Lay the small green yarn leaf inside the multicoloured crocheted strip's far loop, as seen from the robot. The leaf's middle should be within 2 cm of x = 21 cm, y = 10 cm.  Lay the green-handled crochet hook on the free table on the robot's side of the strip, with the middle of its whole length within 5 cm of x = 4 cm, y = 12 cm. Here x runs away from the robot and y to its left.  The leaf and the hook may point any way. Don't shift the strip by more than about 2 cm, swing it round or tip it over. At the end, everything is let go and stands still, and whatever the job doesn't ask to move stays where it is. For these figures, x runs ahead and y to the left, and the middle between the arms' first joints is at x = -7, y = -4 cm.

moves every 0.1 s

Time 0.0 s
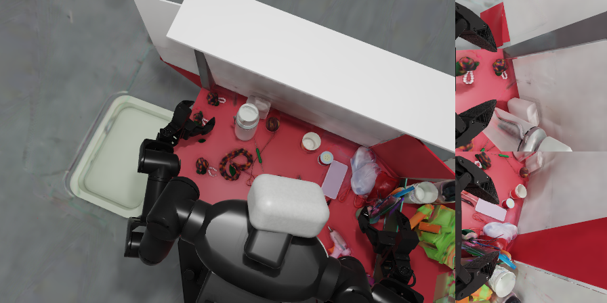C579 R628807268509558581599499489093e571765148 L484841358551557564579499439092e445795232

L498503496499502501495
L497505491498505503495
L492512482496510507484e463484505
L489516475494514509486e454478507
L487520471493516511476
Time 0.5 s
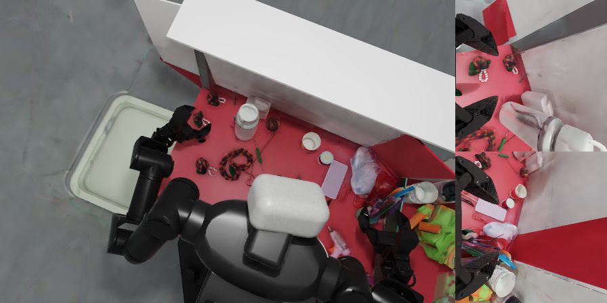C579 R628807268509558581599499489093e571765148 L481846351554566552569501427077e433789234

L489520470493516510482
L489519471493516510476
L489518474494514509483
L492512482496510507489
L494511484496508505484
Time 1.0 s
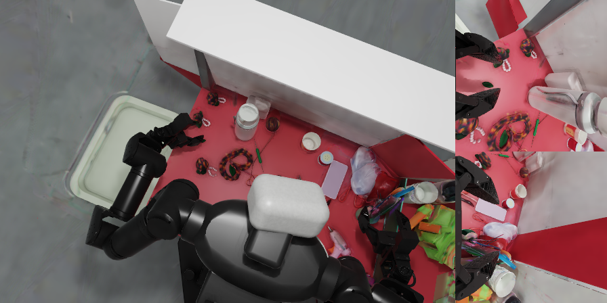C579 R628807268509558581599499489093e571765148 L477853339554578533550502413049e421782238

L495509486496507505487
L495509487497507505490
L496507489498506503500
L497506491498504502500
L497505493498503502500
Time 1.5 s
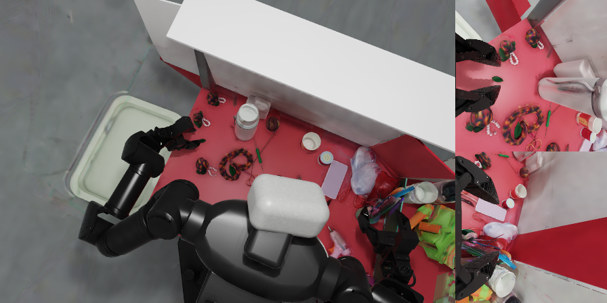C579 R628807268509558581599499489093e571765148 L475857334552582525542501409038e417778240

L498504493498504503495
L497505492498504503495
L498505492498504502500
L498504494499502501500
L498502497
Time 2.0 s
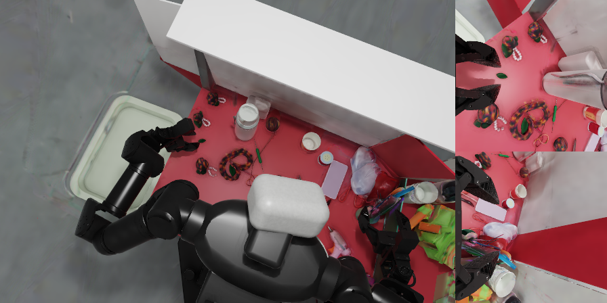C579 R628807268509558581599499489093e571765148 L474858331551584520537500407034e416777241

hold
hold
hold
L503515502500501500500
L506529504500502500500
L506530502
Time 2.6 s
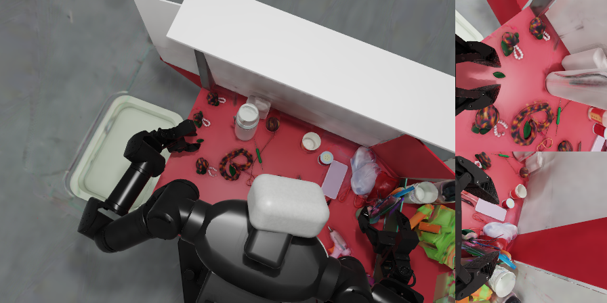C579 R628807268509558581599499489093e571765148 L475865332551584520536500407034e417779243

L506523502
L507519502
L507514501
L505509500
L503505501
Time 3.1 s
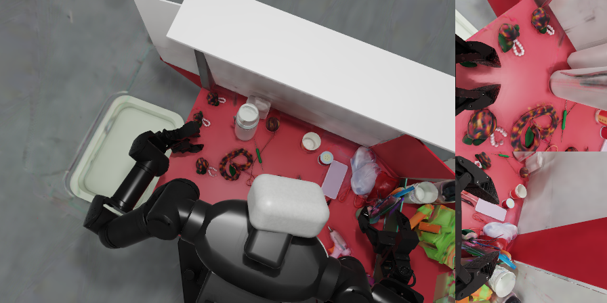C579 R628807268509558581599499489093e571765148 L477872333551584519536500407034e419782246

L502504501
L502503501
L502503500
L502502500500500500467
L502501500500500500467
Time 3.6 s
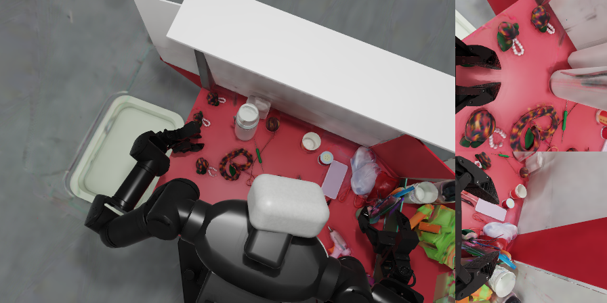C579 R628807268509558581599499489093e571765148 L478873333551584519535500406016e419782246

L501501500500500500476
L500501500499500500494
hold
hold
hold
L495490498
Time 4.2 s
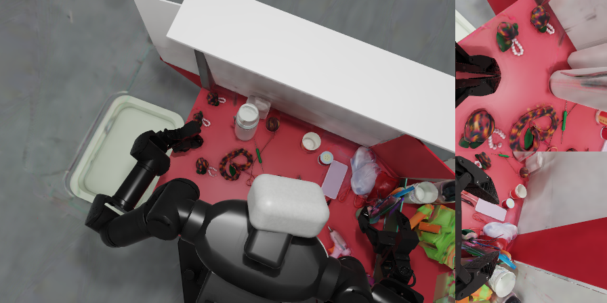C579 R628807268509558581599499489093e571765148 L478873333551584519535499407000e419782246

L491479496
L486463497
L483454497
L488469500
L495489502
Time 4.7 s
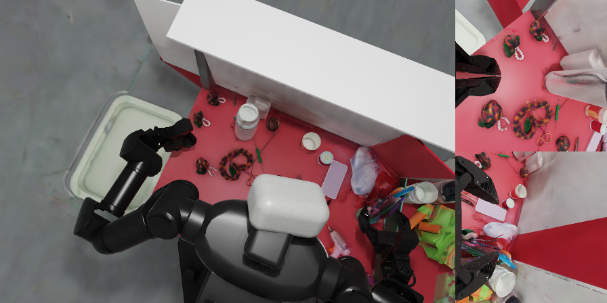C579 R628807268509558581599499489093e571765148 L472859331551584519535499407000e414776242

hold
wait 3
L496501501500503502514
L493503502500505505507
L486507503499509509515
L485509503498512510510
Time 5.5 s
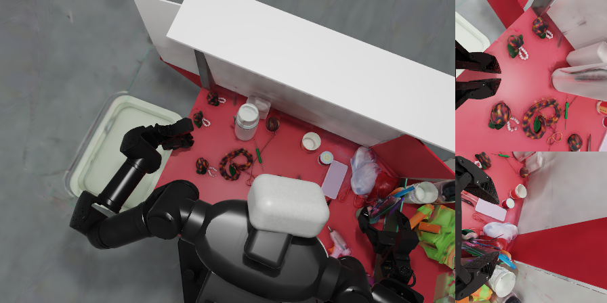C579 R628807268509558581599499489093e571765148 L468861331545588513527501404011e412774247

L487507504499509508509
L490506503499508506515
L491506502498508506513
L491505504499507506510
L493504503499505504500
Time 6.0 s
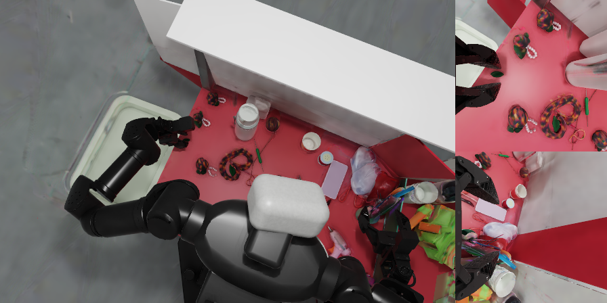C579 R628807268509558581599499489093e571765148 L463864332536593505514500401028e408770256

L494504501499504503500
L496502502500503503500
L496502502500504503505
L495503502499505503505
L495503502499504503500
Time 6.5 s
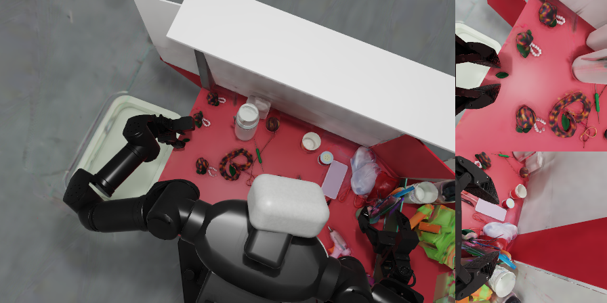C579 R628807268509558581599499489093e571765148 L460866333531595502507499400032e407768260

L498501501
hold
hold
hold
L501504500500496500500
L501508501501492500500
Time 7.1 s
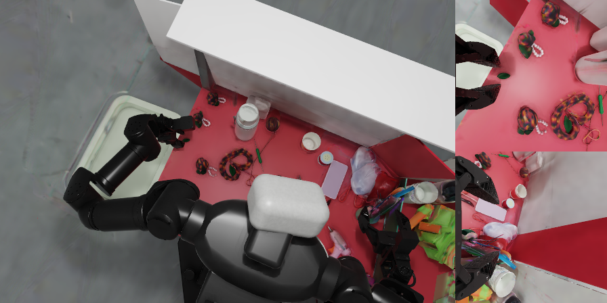C579 R628807268509558581599499489093e571765148 L459867333530595503510500401033e408769261

L504514500501494500500
L506517499
L504514500
L503509500
L502505501
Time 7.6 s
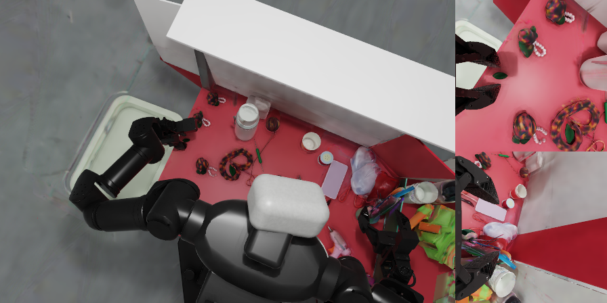C579 R628807268509558581599499489093e571765148 L461873333529595504514500401033e410772261

L502504500
L502504501
L502504501
L501502501500500499468
L501502499500500499467
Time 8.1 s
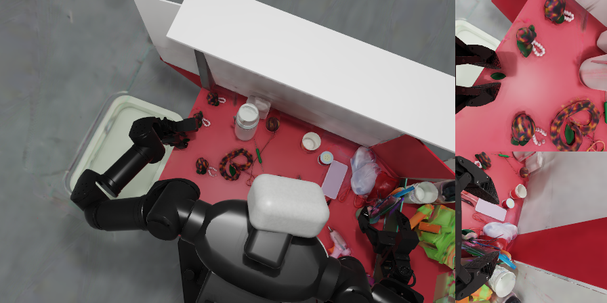C579 R628807268509558581599499489093e571765148 L462873333530595504513500401020e410773261

L499502499500500500475
L498502500500499500486
L498502500500499500486
L498502500500499500486
L496491499
L494480499
L493465500
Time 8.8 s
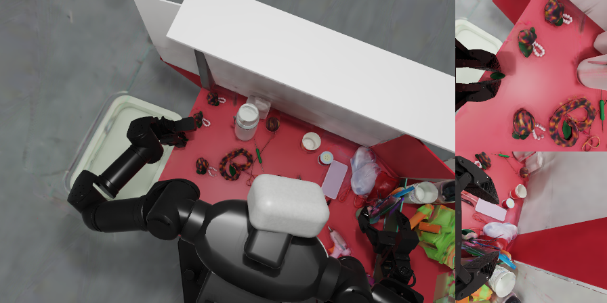C579 R628807268509558581599499489093e571765148 L460868332531595503514499401015e409771260

L491456501
L494471502
L497489503
hold
hold
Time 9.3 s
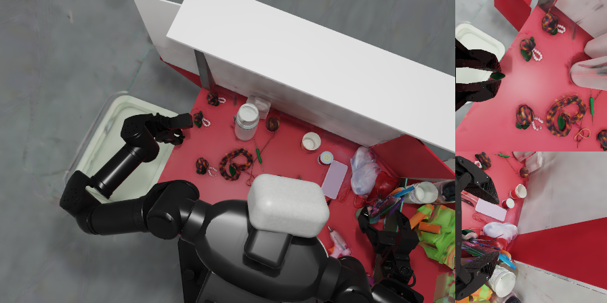C579 R628807268509558581599499489093e571765148 L459859333531595504514500401015e406767258

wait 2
L507500497
L514501495
L527501491
L534501489
L536501487
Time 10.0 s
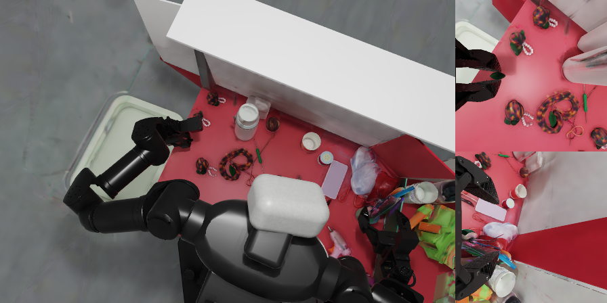C579 R628807268509558581599499489093e571765148 L468859329530595504514500401015e408770260

L536501487
L537501487
L539501487
L539502487
L540501486
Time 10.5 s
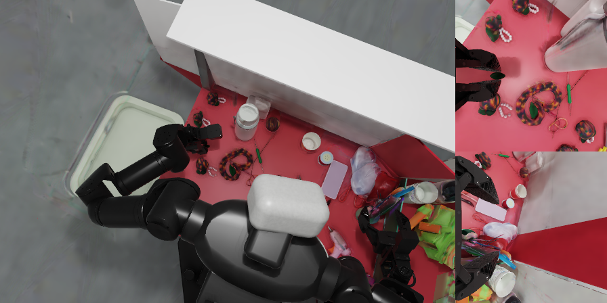C579 R628807268509558581599499489093e571765148 L483860324530595504514500401015e413775264

L540501486
L540501486
L539501487
L539500487
L540501487
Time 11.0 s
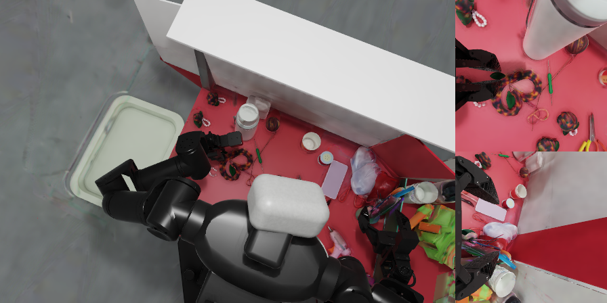C579 R628807268509558581599499489093e571765148 L502861318530595504515500401015e423785270

L541502486
L538502487
L531510490
L526517493
L516518495
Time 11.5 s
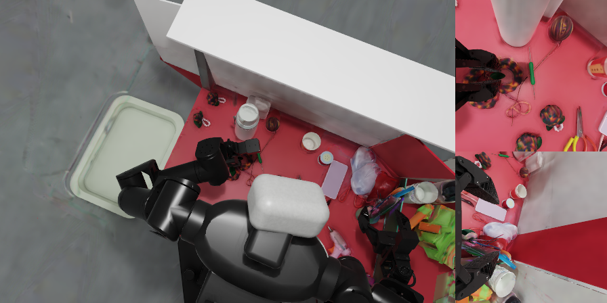C579 R628807268509558581599499489093e571765148 L516865313530595504514500401015e433792272

L509513498e512509491
L504512500e509507490
L504514497
L503510500
L503507501
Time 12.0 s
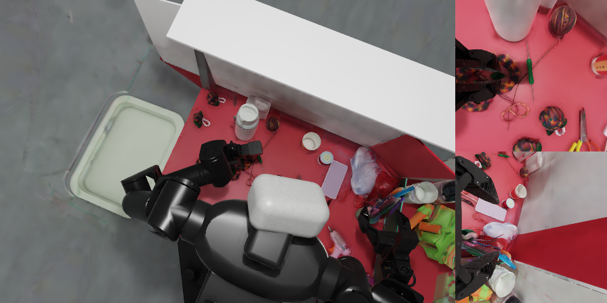C579 R628807268509558581599499489093e571765148 L518871313530595504514500401015e437795269

L502503501500500500514
L502501500500500500509
L502500500500500500507
hold
hold
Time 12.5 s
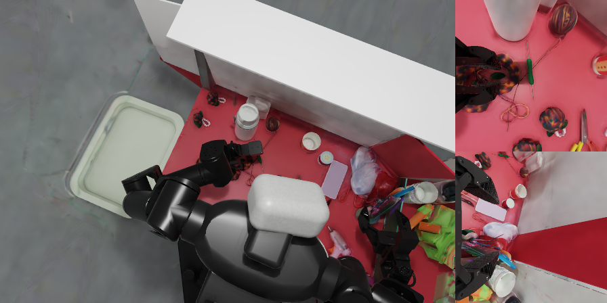C579 R628807268509558581599499489093e571765148 L518872313530595504514500401023e437795269

L502500500
hold
L499490500
L497480500
L494464501
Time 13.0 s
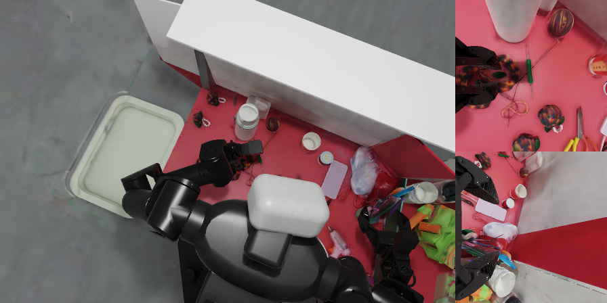C579 R628807268509558581599499489093e571765148 L518868312530595503514499401023e437794270

L491454501e489490515
L495469502e494494509
L500490500
hold
hold
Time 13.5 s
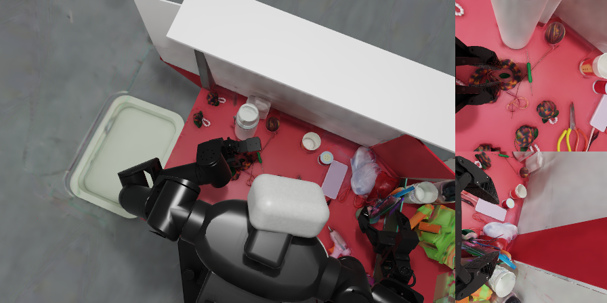C579 R628807268509558581599499489093e571765148 L516857313530595504514500401023e434792274

hold
hold
hold
hold
hold
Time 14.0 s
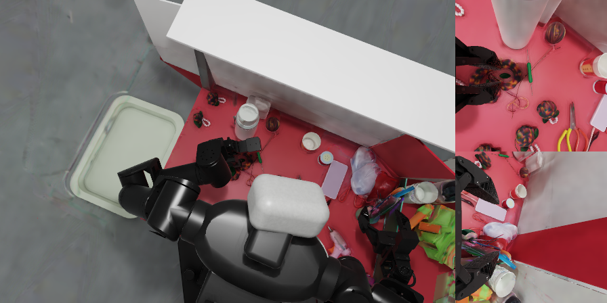C579 R628807268509558581599499489093e571765148 L516857313530595504514500401023e434792274

hold
hold
hold
hold
hold
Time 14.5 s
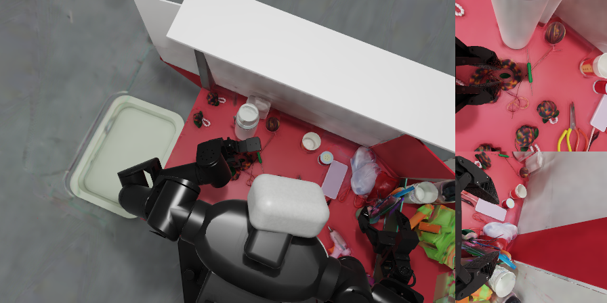C579 R628807268509558581599499489093e571765148 L516857313530595504514500401023e434792274

hold
hold
hold
hold
hold
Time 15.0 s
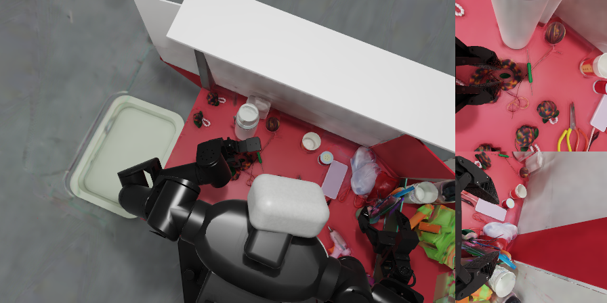C579 R628807268509558581599499489093e571765148 L516857313530595504514500401023e434792274

hold
hold
hold
hold
hold
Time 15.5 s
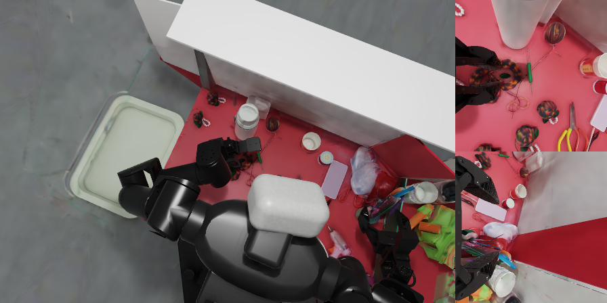C579 R628807268509558581599499489093e571766148 L516857313530595504514500401023e434792274

hold
hold
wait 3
R494504506499499500500 L493498502
R488508513498498500500 L486496504
R480510521497497500485e530500499 L477494508500500500512
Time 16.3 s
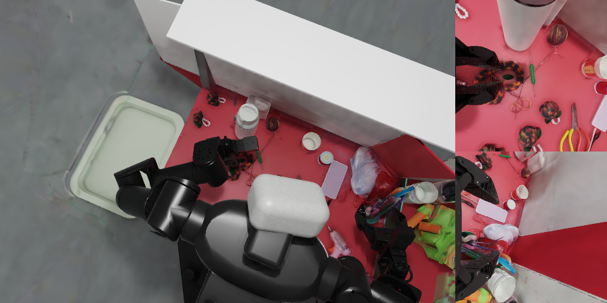C579 R625809271509560580599498490092e574767149 L513856313530595504513500401024e431790273

R477512525496497500485e538503502 L472492509500500500512
R473514526496495500488 L468491511501499500510
R481508520498496500495 L478494508e487493486
R481508520498497500488 L477495508500500501511
R479511523497497500489 L474494507499500500510
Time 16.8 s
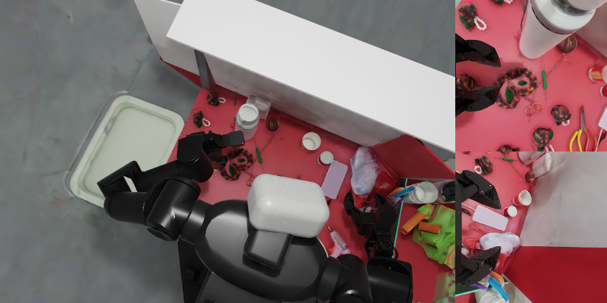C579 R616816280506566575600497494073e589772154 L500852317531595503513500401039e422785268

R473511528497495500491e533523527 L467491511500499500507
R481506521498496500500e526516521 L475493509
R482508520498497500488 L476494509500499501510
R480512523497497500489 L474493508500500500510
R474513528496496501491 L469492511501500501507e488489482
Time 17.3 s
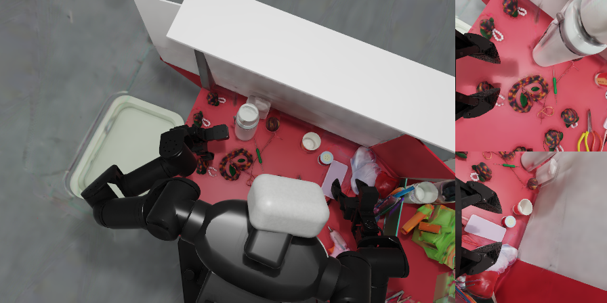C579 R605822291502571571600497500059e599783168 L488848321531595503512500401051e415779262

R482508522498497500500 L475495508e493493486
R482506523499497500488e515514530 L485497505
R479513523496497500489e514516537 L489498503
R477514526496496500491 L489498503
R482507521498497500500 L491499502
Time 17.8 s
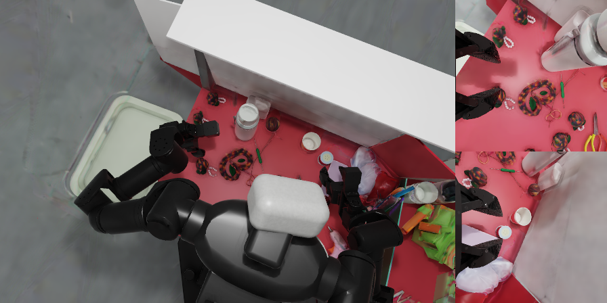C579 R595828301499575567600497505047e604793186 L481847324530595504513500401052e413776258

R479510516498497500492 L496500500
R474514515497497500493e499509527
R468518514495496501495e497510530
R480511509497497500500
R479510506498498500500
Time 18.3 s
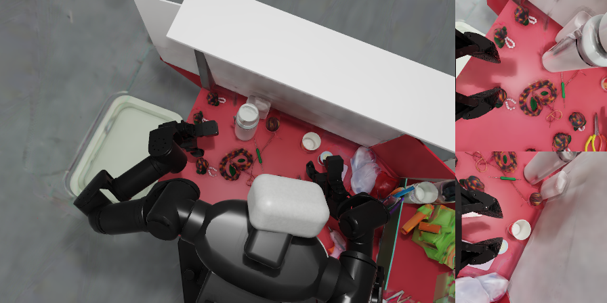C579 R585834307496578563599497510040e602797197 L480847324530595504513500401052e413776258

R473515503496498500500
R464518502495496501500e493506517
R475512502497497500500e503501512
R477514501497497500494
R472516502496497500494
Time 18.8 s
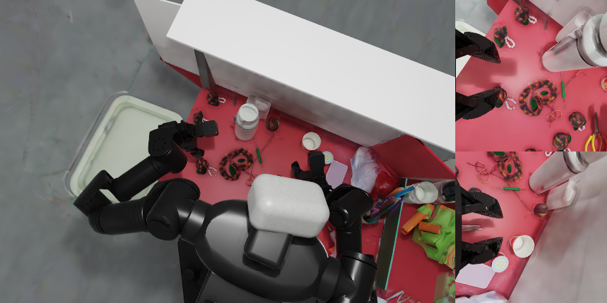C579 R571842307494582557599498515037e599799203 L480847323530595504513500401052e413776258

R465518502495497500495
R475512502497498500500e498502513
R475513501497497500500e503500513
R475517501496497499500
R465518502495496500500
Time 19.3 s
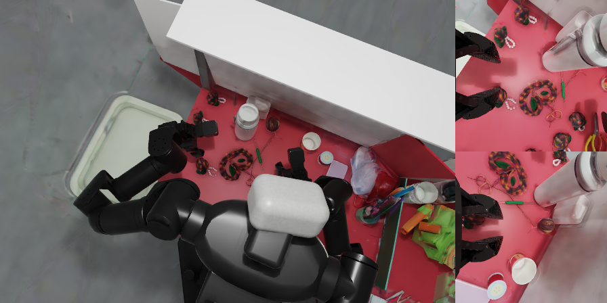C579 R556850308491586551598498519034e594801210 L480847323530595504513500401052e413776258

R475512502497497500500
R477512502497498500494e502500514
R478513502497498500494e504499515
R479514500497497500500
R483510501498498500500
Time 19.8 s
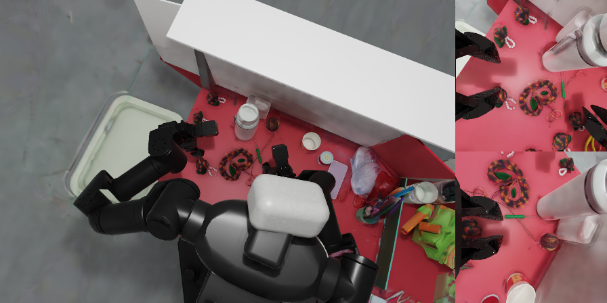C579 R545856308489588546597500523029e592802217 L480847323530595504513500401052e413776258

R484508501498498500500
R488506501e507498513
R491505501499499500500e513496513
R496506499
R495504500499499499500
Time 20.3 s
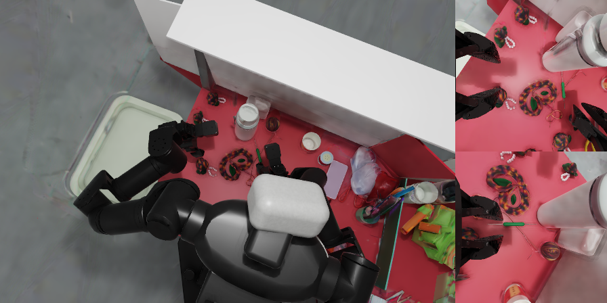C579 R540858309488589544597500525029e593801221 L480847323530595504513500401052e413776258

R495503500e508497510
R495502501e512496512
R498504500499499499500
R496504500
R497502500
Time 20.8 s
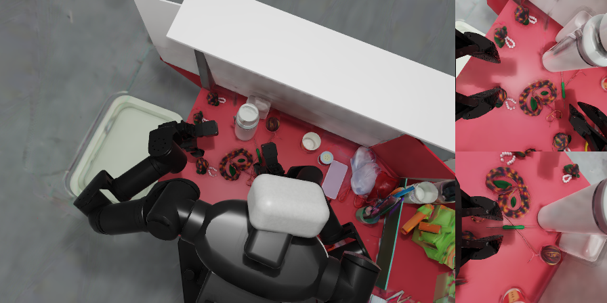C579 R538860309488590543597500526029e596800224 L480847323530595504513500401052e413776258

R498501500e509496508
Re509496508
R502502500
hold
hold
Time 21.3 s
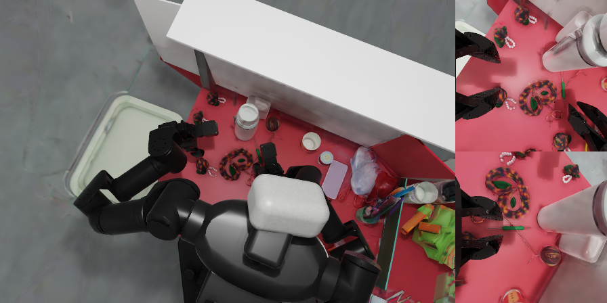C579 R537860309489590543597500526029e598799226 L480847323530595504513500401052e413776258

hold
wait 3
R501514504
R501528507499499500500
R501529505
R500522505
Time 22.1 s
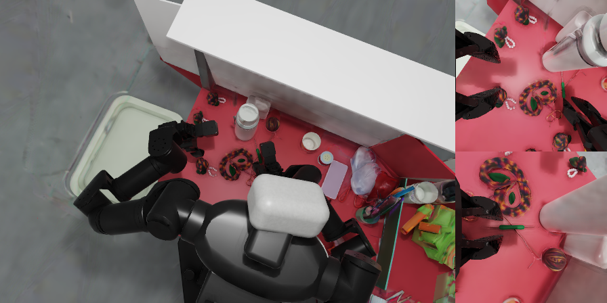C579 R537869311488590542597501526029e598799227 L480847323530595504513500401052e413776258

R498514504
R498508502
R498504501
R499503501
R499503501
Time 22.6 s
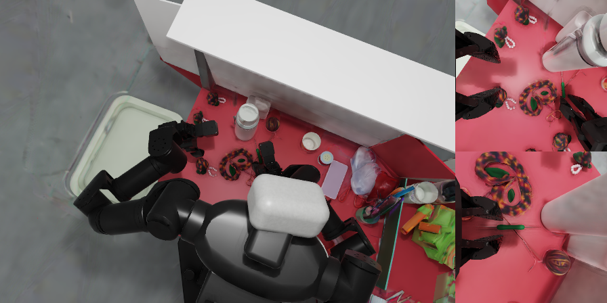C579 R537872312488590542596500526029e598799229 L480847323530595504513500401052e413776258

R499503502e505497505
R499501501500500500471e505498504
R501501500500500499471
R500500499500500500480
R500500499500500500490
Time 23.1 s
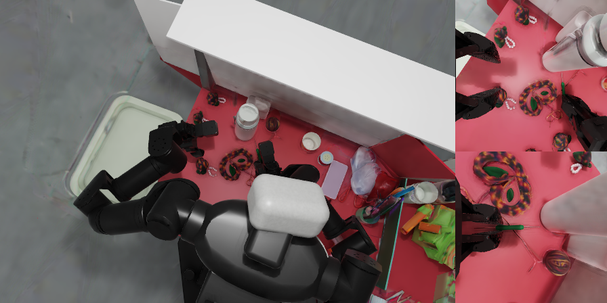C579 R537873313488590542597500526011e599798230 L480847323530595504513500401052e413776258

R500500500500500500490
R499500500500500500490
R500489497
R501478493
R502463492
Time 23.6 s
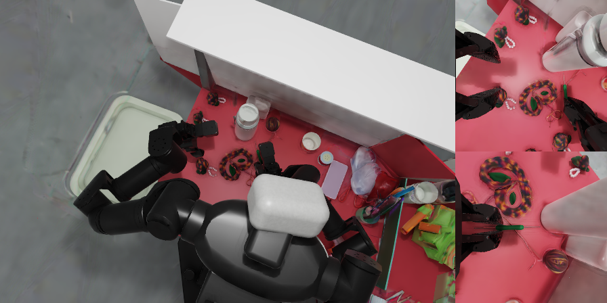C579 R537867310489590541596500526011e599798229 L480847323530595504513500401052e413776258

R504456490
R502471496
R501490501
hold
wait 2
R496499497500497501490
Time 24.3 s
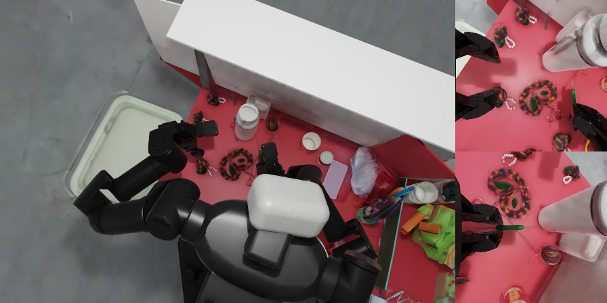C579 R538858308488590542596501527011e600798227 L480847323530595504513500401052e413776258

R492500492499494502490
R484501484497489504490
R477502477496485506490
R474502475496483507490e518490513
R475502475496482506490e518489516
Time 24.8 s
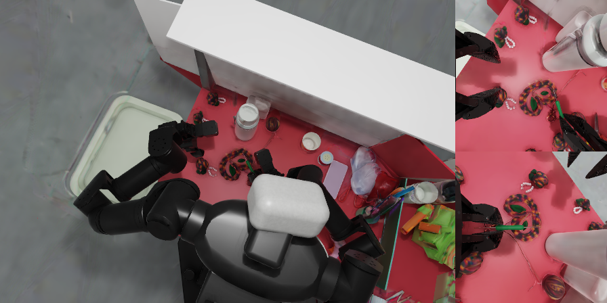C579 R527859297470590531587513548011e605796229 L480847323530595504513500401052e413776258

R487501486497489503490
R486501485497489503490
R479502478496486505490
R486502484498490503490
R486502484498489503490e509491515
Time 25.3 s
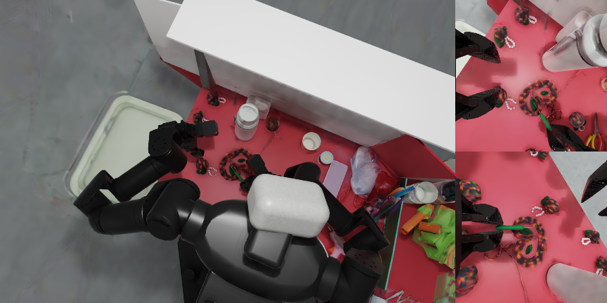C579 R518859288458589518574522563011e607793235 L480847323530595504513500401052e413776258

R479502478496485506490e509488520
R487503485497489503490
R488504486497490503490
R479503479496486505490
R486502485498490503490
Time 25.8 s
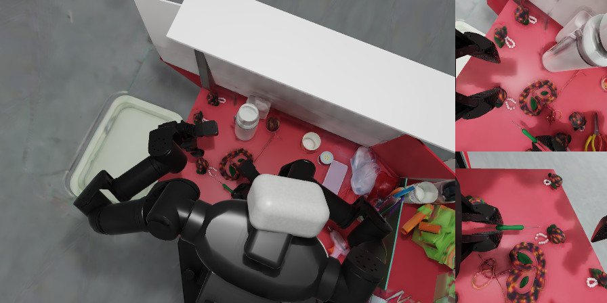C579 R509860278448586502556532576011e609790242 L480847323530595504513500401052e413776258

R489510492499494502490
R486518492499494502490
R489520492498496501490
R493516497
R496514501
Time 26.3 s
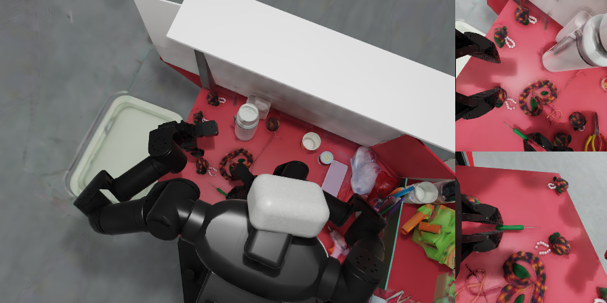C579 R504867276446584498551535579011e606790244 L480847323530595504513500401052e413776258

R495513499
R497510498
R498507498
R498503499500499500514
R499502499500499500509
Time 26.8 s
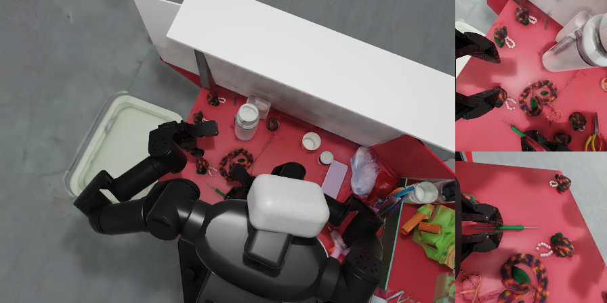C579 R502871275446584497550535579015e605791244 L480847323530595504513500401052e413776258

R500501501500500500507
hold
hold
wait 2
R504490501
R508480501
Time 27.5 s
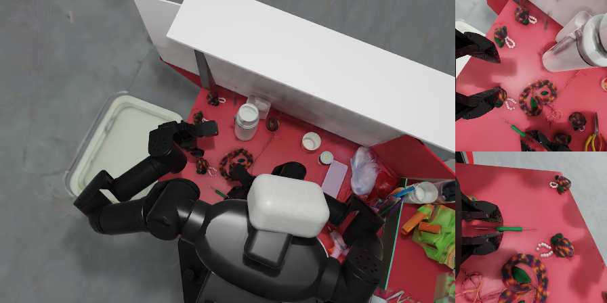C579 R503869275446584497550535579019e606790245 L480847323530595504513500401052e413776258

R514464502
R517454502
R518448505502500500537
R519447506502500500537
R511468505501501501528
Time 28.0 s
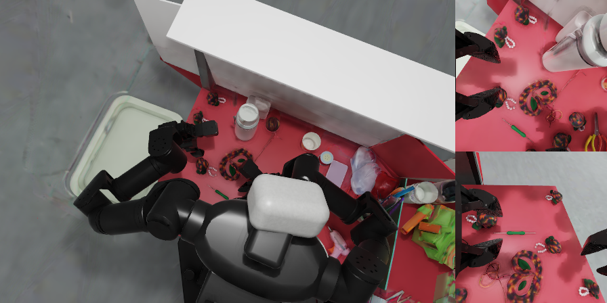C579 R511846275446584497550535579049e611787245 L480847323530595504513500401052e413776258

R504490505501501501510e507494503
R502501500e505495503
R502501499
hold
hold
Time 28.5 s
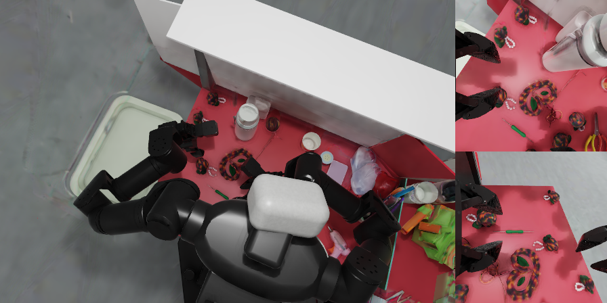C579 R512845276446584497550535579055e613786245 L480847323530595504513500401052e413776258

hold
hold
hold
hold
hold
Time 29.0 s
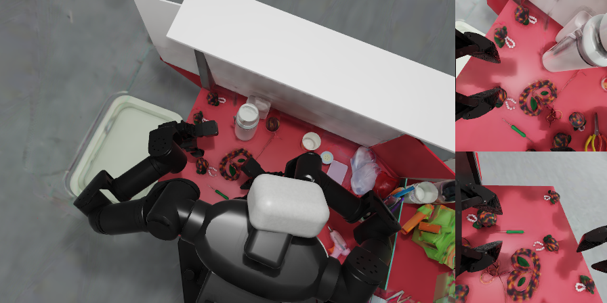C579 R512845276446584497550535579055e613786245 L480847323530595504513500401052e413776258

hold
hold
hold
hold
hold
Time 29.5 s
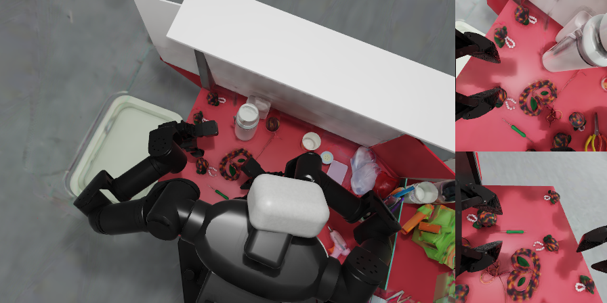C579 R512845276446584497550535579055e613786245 L480847323530595504513500401052e413776258

done
